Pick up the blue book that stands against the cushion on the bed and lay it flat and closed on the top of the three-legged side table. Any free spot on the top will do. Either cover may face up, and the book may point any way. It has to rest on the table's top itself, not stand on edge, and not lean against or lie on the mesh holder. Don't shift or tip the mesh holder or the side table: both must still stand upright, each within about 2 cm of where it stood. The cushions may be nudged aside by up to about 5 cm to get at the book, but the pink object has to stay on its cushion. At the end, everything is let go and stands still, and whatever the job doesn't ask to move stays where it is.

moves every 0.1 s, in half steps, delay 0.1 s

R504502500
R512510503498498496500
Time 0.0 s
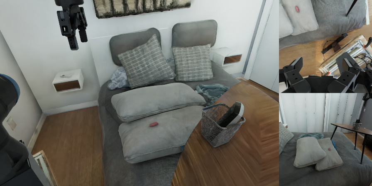C532 R451530375498600501499501400085

R524520507494496492500
R535532512493492486500
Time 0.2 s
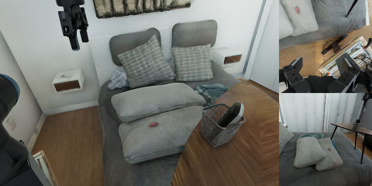C532 R452531376500600500500500400085

R545542519491492483500
R551552523489490479500
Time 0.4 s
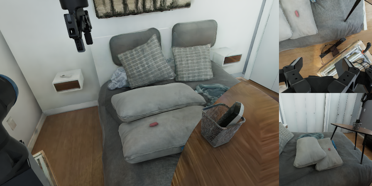C532 R456534377505600498502498400085

R552558529487490477500
R552560535488488473500
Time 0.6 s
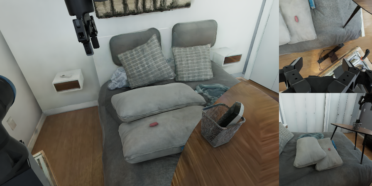C532 R461538379513599495505494400085

R548562539488488471500
R542562542490488469500
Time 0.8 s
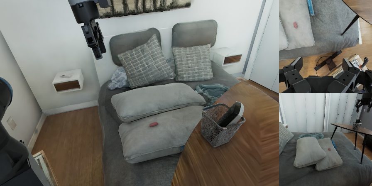C532 R467543383522597492508490401085

R534560544490490467500
R525556546492490467500
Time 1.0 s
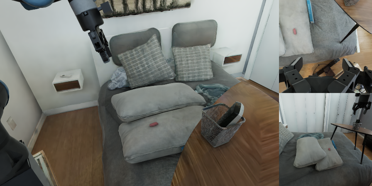C532 R471548387532594490510486402085

R517552545494490468500
R508546541496492468500
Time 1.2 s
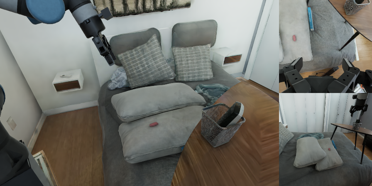C532 R473552391543590489511482402085

R498540538498492468500
R488534531498494470500
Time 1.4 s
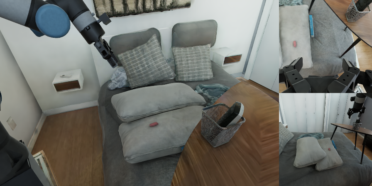C532 R474555395553584490512480403085

R482530527499494474500
R479524521501496476500
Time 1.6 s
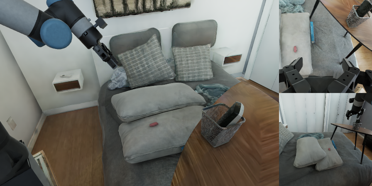C532 R474558398561579491512479403085

R479520515501496480500
R479516509501498484500
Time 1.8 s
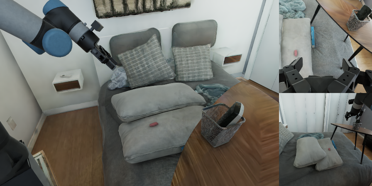C532 R472559400567574492512479403085

R484512505501498488500
R488510501500500492500
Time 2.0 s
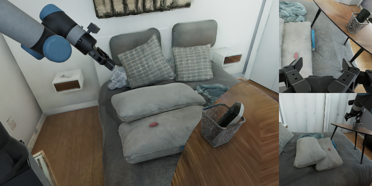C532 R471560401571570493511479403085

R492508500
R494506498
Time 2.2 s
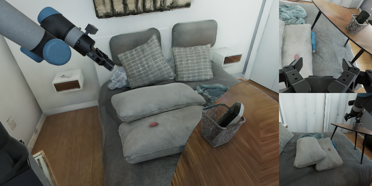C532 R470560402573568493511479403085

R496506498
R496506498
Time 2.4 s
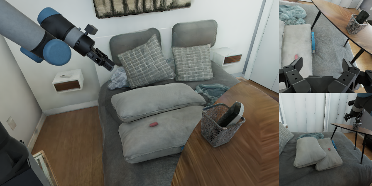C532 R470560402573568493510479403085

R496506498
R498504498
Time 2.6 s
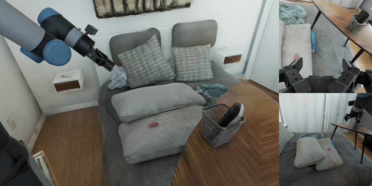C532 R470561401573568493510479403085

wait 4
R504502502
R519506513502498502500
R542514530502498504500
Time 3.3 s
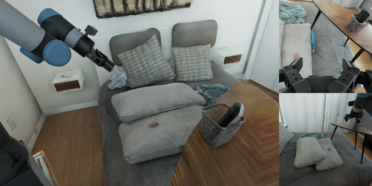C532 R470562402572569493511479403085

R569522548504498506500
R593534559504498506500
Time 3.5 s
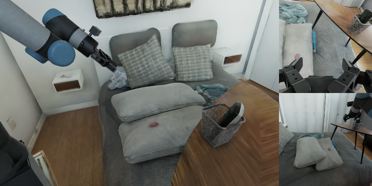C532 R474563405571570494512480403085

R614548567506498508500
R634564572506496508500
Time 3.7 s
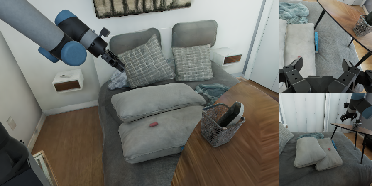C532 R483567410570572496513481403085

R650582573508496508500
R662600567508494508500
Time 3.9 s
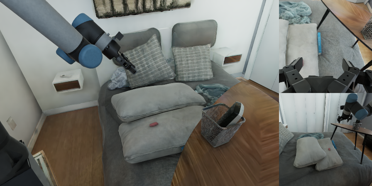C532 R495573417568574498515483403085

R671620558510494509500
R678640546510494509500
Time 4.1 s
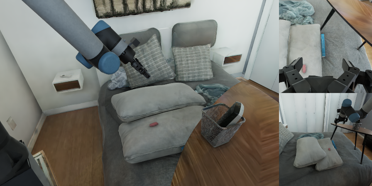C532 R509583423565576501517486402085

R676658532510494509500
R671672516510494507500
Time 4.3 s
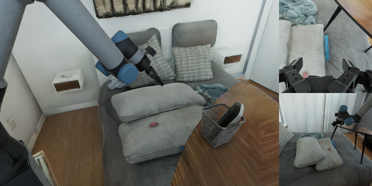C532 R525596427563577504519490402085

R660684499512492505500
R647692484512492505500
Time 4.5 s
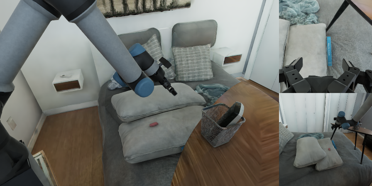C532 R541612428561579508522493403085

R630694471512492503500
R608690462510494503500
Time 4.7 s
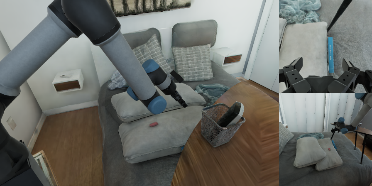C532 R554630426560579513524497403085

R589684455510494501500
R569670452508494500500
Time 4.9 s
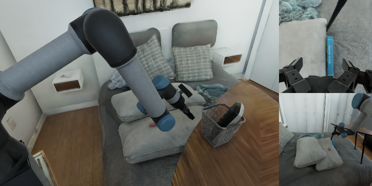C532 R563647423559579517526501403085

R553654451508494498500
R537632454506496500500
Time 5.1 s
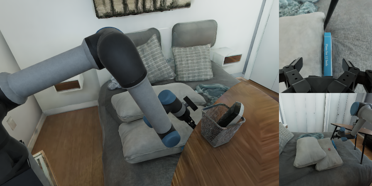C532 R569663419558579520528503404085

R524606459506498500500
R516578469504498500500
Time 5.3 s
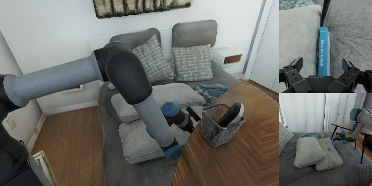C532 R572675415558578522529505405085

R509548480
R507520490
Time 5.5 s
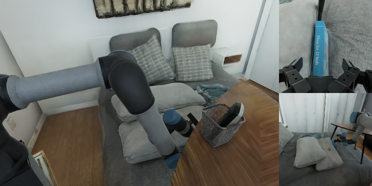C532 R573681412558578523530506405085

R504504496
R504498498
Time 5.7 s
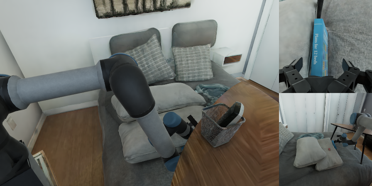C532 R573683411558578524530507405085

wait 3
R508508502
R514518505
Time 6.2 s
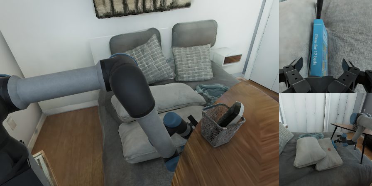C532 R573683411558578524530507405085

R518524505
R516524505
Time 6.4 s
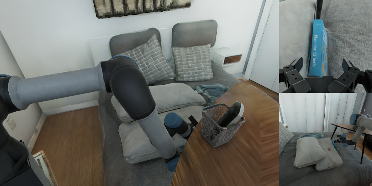C532 R575685412558578524530507405085

R516524507
R516526507
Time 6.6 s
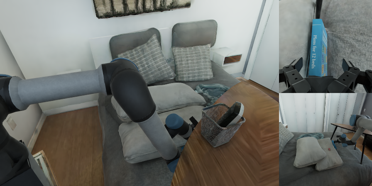C532 R577687412558578524530507405085

R516526507
R516526507
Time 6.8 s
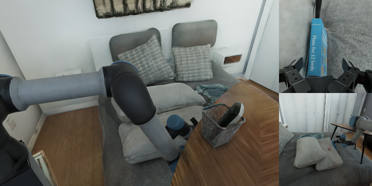C532 R578689413558578524530507405085

R516524507
R516524509
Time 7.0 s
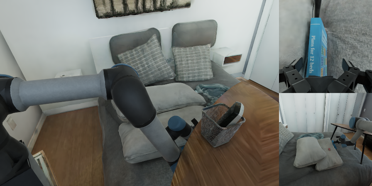C532 R580691413558578524530507405085

R514524509
R514524507
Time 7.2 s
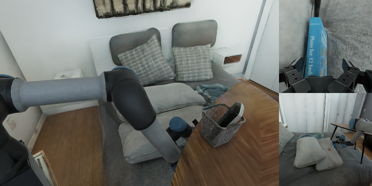C532 R581693414558578524530507405085

R512522507
R512520507
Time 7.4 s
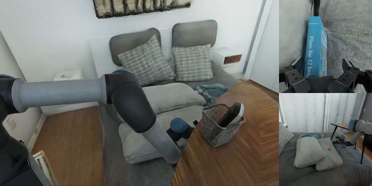C532 R583695414558578524530507405085

R510518507
R510516507
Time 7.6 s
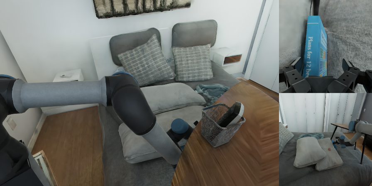C532 R584697414558578524530507405085

R508516504500498500494
R508514504500498500494
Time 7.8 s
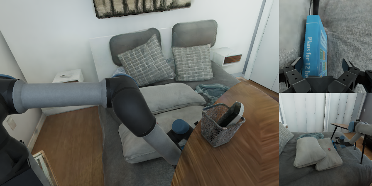C532 R585698415558578524530507405085

R506514504500498500482
R506512504500500500487
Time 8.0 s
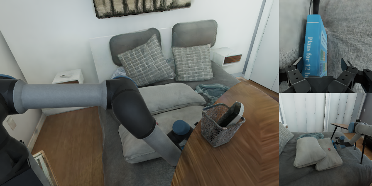C532 R586699415558578524531507405079

R504510504500500500472
R502508502500500500484
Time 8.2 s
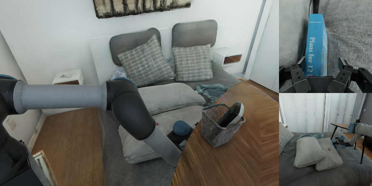C532 R587700415558577524531507405067

R500504502500500502470
R498502502500500502484
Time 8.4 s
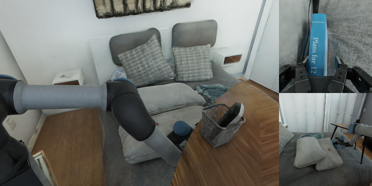C532 R587700415558577524531507405052

R498498502500500500460
R500492502500500500460
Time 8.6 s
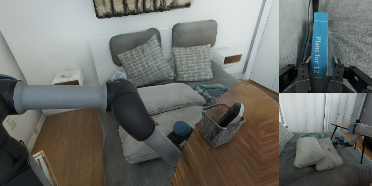C532 R587701415558578524531507405039

R500488502500500500464
R500486502500500500470
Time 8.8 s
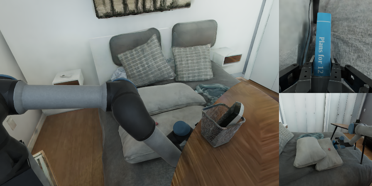C532 R586700415558578524531507405029

R502478502500500500471
R502468502500500500471
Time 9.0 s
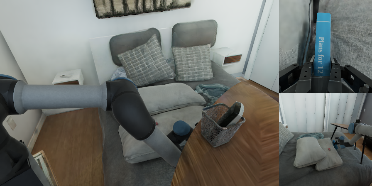C532 R586700415558578524531507405029

R496462500
R490462497
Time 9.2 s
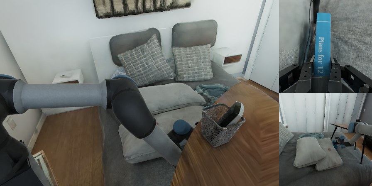C532 R586698415557578524531507405029

R486462497
R492466498
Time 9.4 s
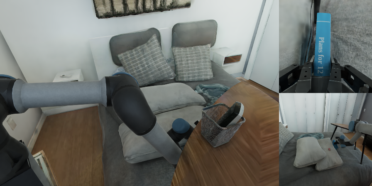C532 R584696415557578524531507405029

R492466498
R490466497
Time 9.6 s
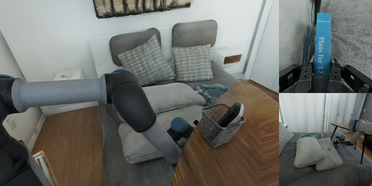C532 R582694414557578524531507405029

R486462497
R492466500
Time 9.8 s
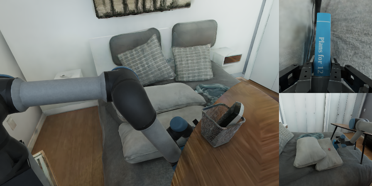C532 R581692414557578524531507405029

R492466498
R490464497
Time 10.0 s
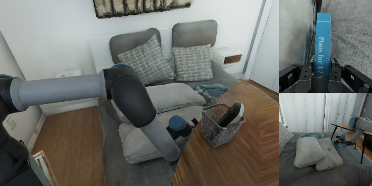C532 R579690413557578524531507405029

R486462497
R492466500
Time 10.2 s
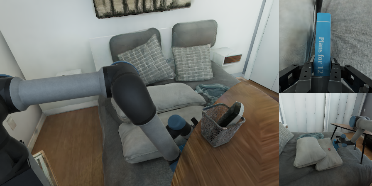C532 R578688413557578524531507405029

R492466498
R488464497
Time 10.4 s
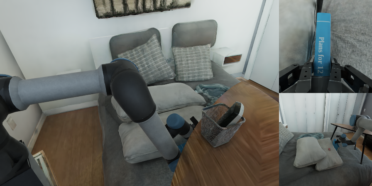C532 R576686412557578524531507405029

R486462497
R490468499
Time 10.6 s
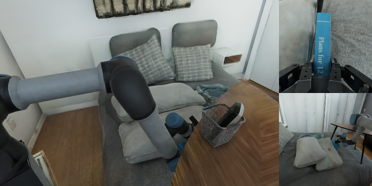C532 R575684412557578524531507405029

R490468497
R488466497
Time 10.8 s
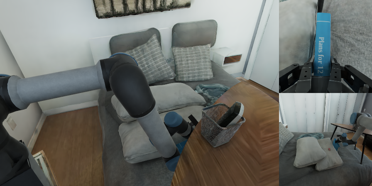C532 R573682411557578524531507405029

R486460497
R490466499
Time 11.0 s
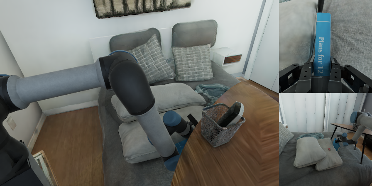C532 R572680411557578524531507405029

R498476500
R504486502
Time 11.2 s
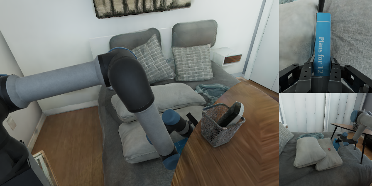C532 R570678411557578524531507405029

R506488502
R506488502
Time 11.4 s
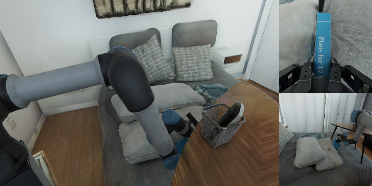C532 R570678410557578524531507405029

R506488502
R506488504
R504490502
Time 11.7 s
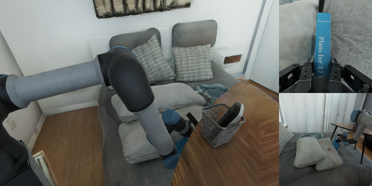C532 R571678411557578524531507405029

R502494502
R500496502
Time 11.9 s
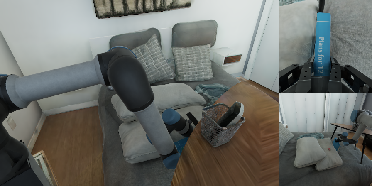C532 R571677411558578524531507405029

hold
hold
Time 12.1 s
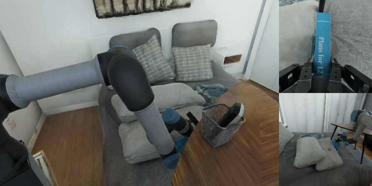C532 R571677411558578524531507405029

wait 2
R500486504498500498490
R499446512488498493490
R493388526475494487490
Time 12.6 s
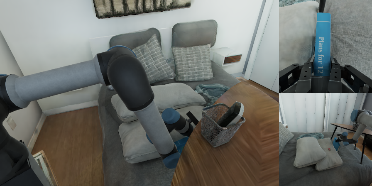C532 R571675411558578524531506405029

R480330535463492482490
R462284540453490479490
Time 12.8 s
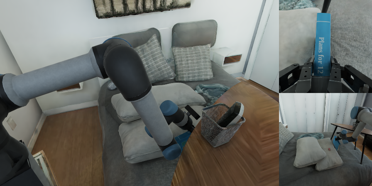C532 R570664414562577518533496406029

R438250538447490477490
R410230531443490475490
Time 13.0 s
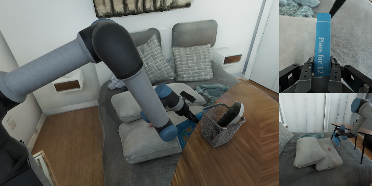C532 R566643417566574508535479409029

R387226516443490473490
R372238501445492475490
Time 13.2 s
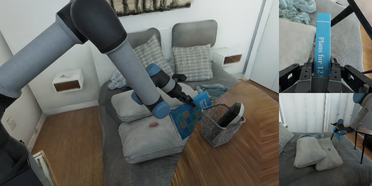C532 R558618420572569498535461415029

R367264486451494477490
R373302477459498480490
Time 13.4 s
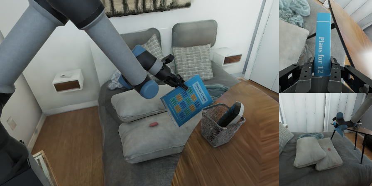C532 R546594420578562488533444424029

R397352474469498484490
R433410482480500491490
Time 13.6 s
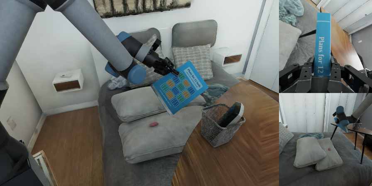C532 R535577418582554482530433432029

R471464490490500497490
R492496498
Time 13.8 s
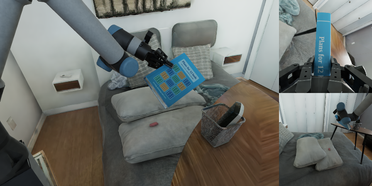C532 R529569416583551479528429436029

R498506498
R498506498
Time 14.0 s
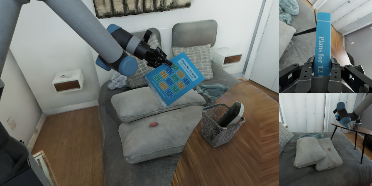C532 R529568416583551479528428436029

R498506498
R500504500
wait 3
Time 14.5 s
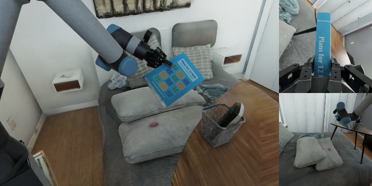C532 R529569416583551479528428436029

hold
R508502502
R529502510496496496490
R561504518488492493490
R593510523483490489490
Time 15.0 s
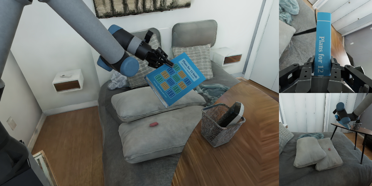C532 R532569417584550479528427438029

R617516525477490487490
R631524522473490482490
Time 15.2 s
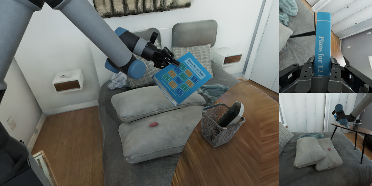C532 R540570419587546479527422444029

R637532514469490480490
R636542502465492480490
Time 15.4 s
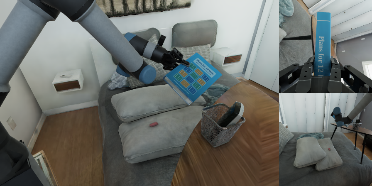C532 R552572422590539478524416452029

R627552489463494480490
R613558478463498480490
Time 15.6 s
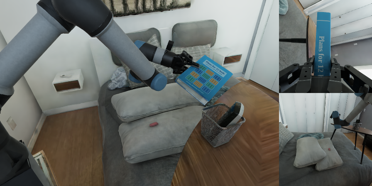C532 R564576422592530477520410462029

R596564469463500482490
R580564463465502484490
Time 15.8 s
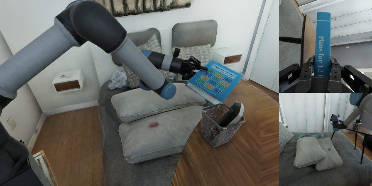C532 R574582420594521475514405473029

R561562457469504486490
R544554458475504487490
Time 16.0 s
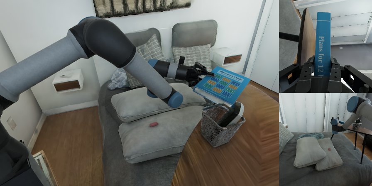C532 R581588417595514472510402484029

R530542466480504491490
R517526477486504495490
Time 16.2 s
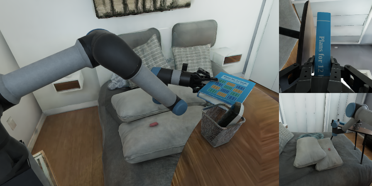C532 R585593414595508470506400492029

R509510488494502498490
R504502494
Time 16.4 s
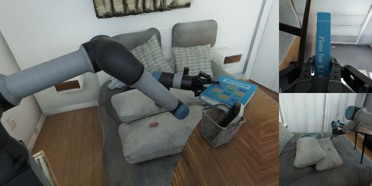C532 R586595412595506469504400496029

hold
hold
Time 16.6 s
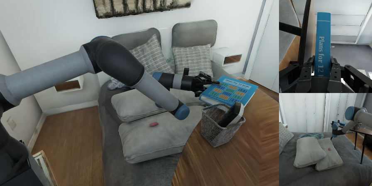C532 R586595412595505469504400496029

hold
hold
hold
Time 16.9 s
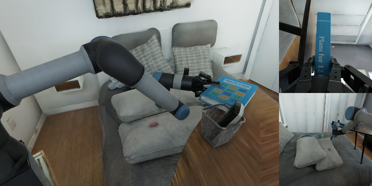C532 R586595412595505469504400496029

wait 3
R500510500
R500520498
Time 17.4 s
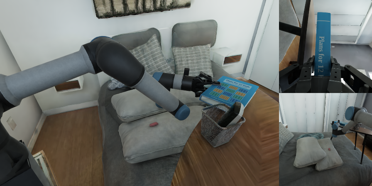C532 R586595412595505469504400496029

R500528498
R502528498
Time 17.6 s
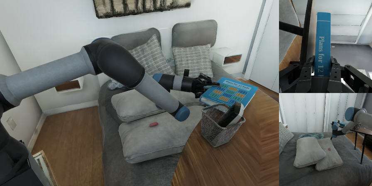C532 R586597411595505469504400496029

R502526500
R500522500
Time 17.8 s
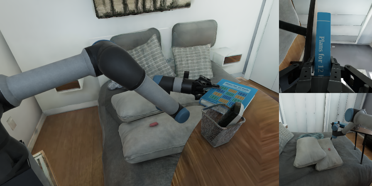C532 R587600411595505469504400496029

R500514500
R500508500
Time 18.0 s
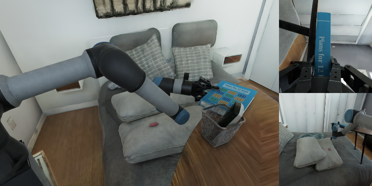C532 R587602411595505469504400496029

R500504500500500500523
R500502500500500500523
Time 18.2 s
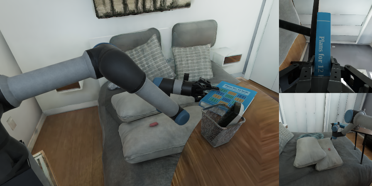C532 R587602411595505469504400496029

R500500500500500500523
R500500502500500500517
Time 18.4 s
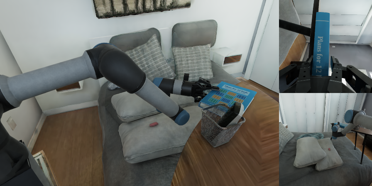C532 R587602411595505469504400496041

R498502500500500500505
hold
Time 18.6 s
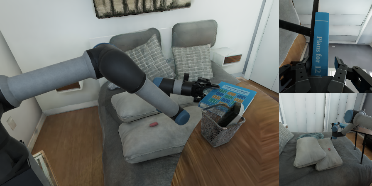C532 R587602411595505469503400496052

hold
hold
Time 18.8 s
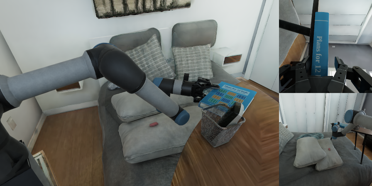C532 R587602411595505469503400496052

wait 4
R496502506
R494500508
R483500511
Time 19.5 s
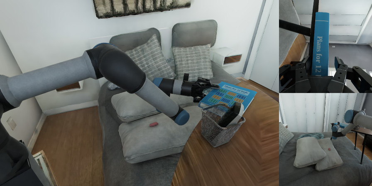C532 R586602411595505469503400496052

R475498513
R469496514
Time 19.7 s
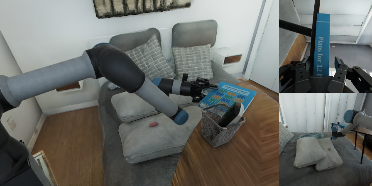C532 R585603412595505469504400496052

R477492511
R477490511
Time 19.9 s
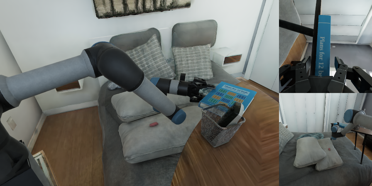C532 R582603413595505469504400496052

R475490513
R469490514
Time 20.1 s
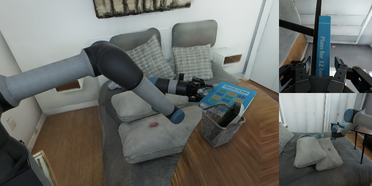C532 R580603414595505469504400496052

R477490511
R488488507500500500492
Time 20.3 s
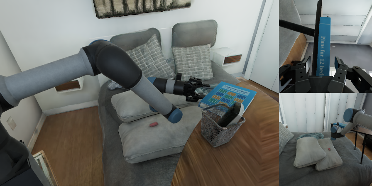C532 R577603415595505469504400496052

R496486506500500500492
R498488504500500500460
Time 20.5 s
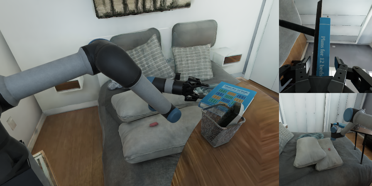C532 R576603416595505469504400496048

R500490504502500498460
R500492502502500498460
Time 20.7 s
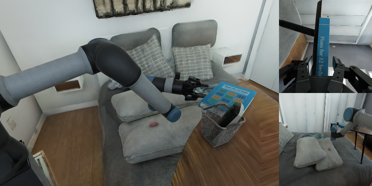C532 R576602416595505469505400496036

R500492502502500498471
R500494502500500500486
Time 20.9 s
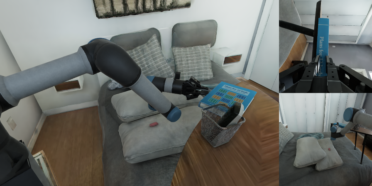C532 R576602416595505469504400496009

R500496502
hold
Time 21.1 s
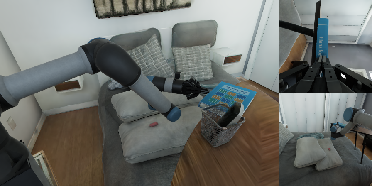C532 R576602416595505469504400496001

hold
hold
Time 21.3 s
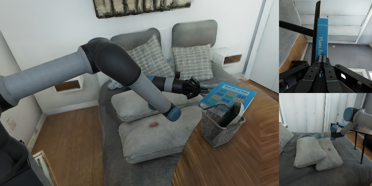C532 R576601416595505469504400496001

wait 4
R502500496
R506500494
R508500492
R508500492
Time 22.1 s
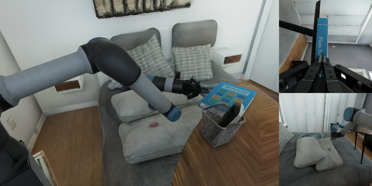C532 R577601416595505469504400496001

R509502490
R509502490
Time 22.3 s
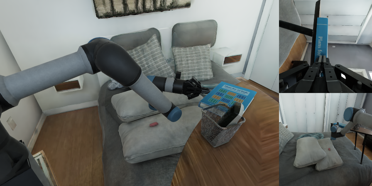C532 R577601415595505469504400496001

R513502487
R515502485
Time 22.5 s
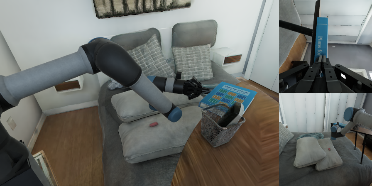C532 R578601415595505469504400496001

R521502477
R524504473
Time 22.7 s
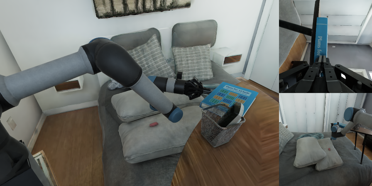C532 R579601414595505469504400496001

R528504470
R521506475
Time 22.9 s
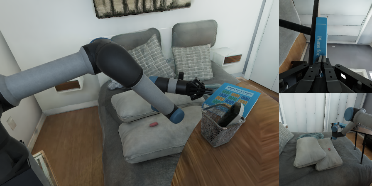C532 R581601412595505469504400496001

R521508475
R521508475
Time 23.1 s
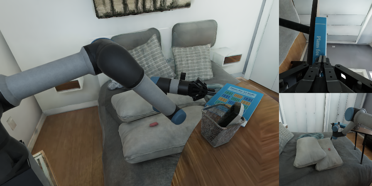C532 R582601410595505469504400496001

R528508470
R521510475
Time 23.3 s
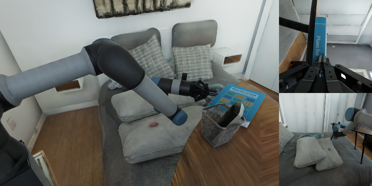C532 R584601409595505469504400495001

R517510479
R513510483
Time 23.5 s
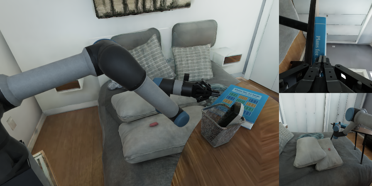C532 R586601407595505469504400495001

R511510487
R505510490
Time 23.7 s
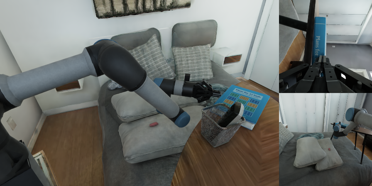C532 R587601406595505469504400495001

R494508502
R485506509
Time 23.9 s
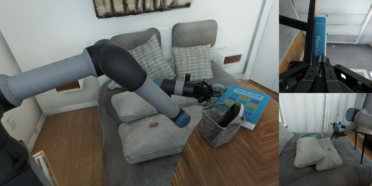C532 R587601406595505469504400495001

R481496515500500500529
R483486515500500500529
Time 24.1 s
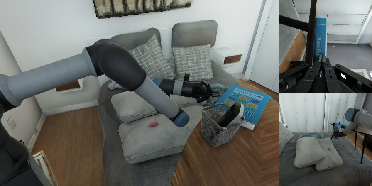C532 R585601407595505469504400496001

R483480515500500500528
R487484511500500500516
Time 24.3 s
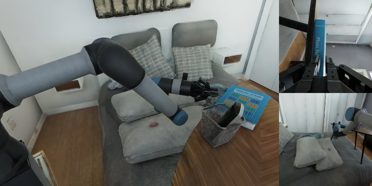C532 R584600409595505469504400496019

R489482509500500500534
R491478510500500500530
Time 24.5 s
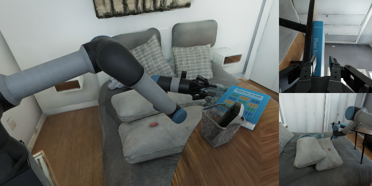C532 R583598410595505469504400496030

R489472511500500500530
R489472509500500500518
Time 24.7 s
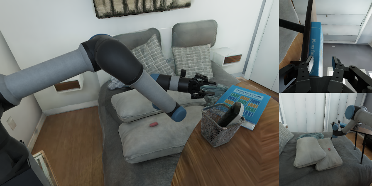C532 R582596411595505469504400496048

R492470508500500500531
R492470506500500500525
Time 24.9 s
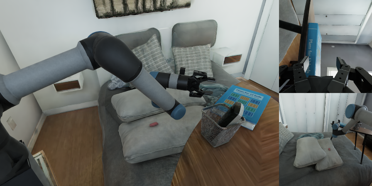C532 R581593412595505469504400496060

R494468506500500500525
R494470506500500500513
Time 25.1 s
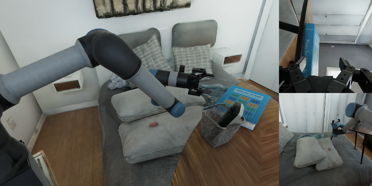C532 R580590412595505469504400496078

R496478506
R498490502
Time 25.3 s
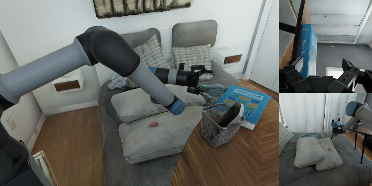C532 R580588413595505469504400496085

hold
hold
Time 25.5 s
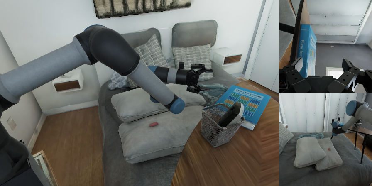C532 R579587413595505469504400496085

hold
hold
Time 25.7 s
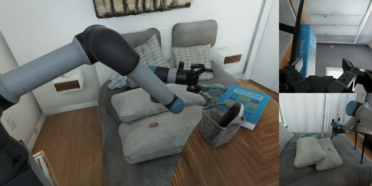C532 R579587413595505469504400496085

hold
hold
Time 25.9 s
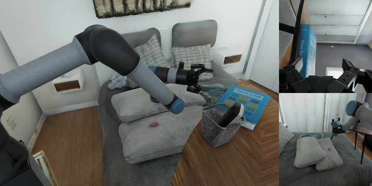C532 R579587413595505469504400496085

hold
hold
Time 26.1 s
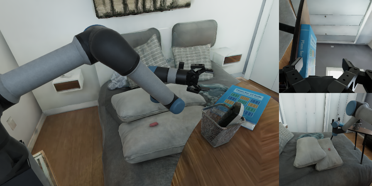C532 R579587413595505469504400496085

hold
hold
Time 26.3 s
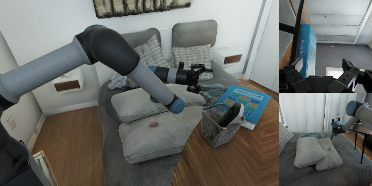C532 R579587413595505469504400496085

hold
hold
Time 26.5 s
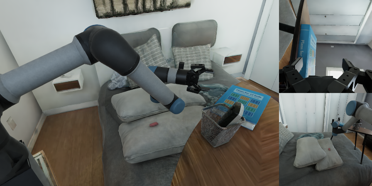C532 R580587413595505469504400496085

hold
hold
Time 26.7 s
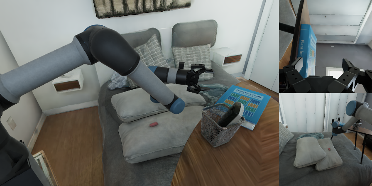C532 R580587413595505469504400496085

done
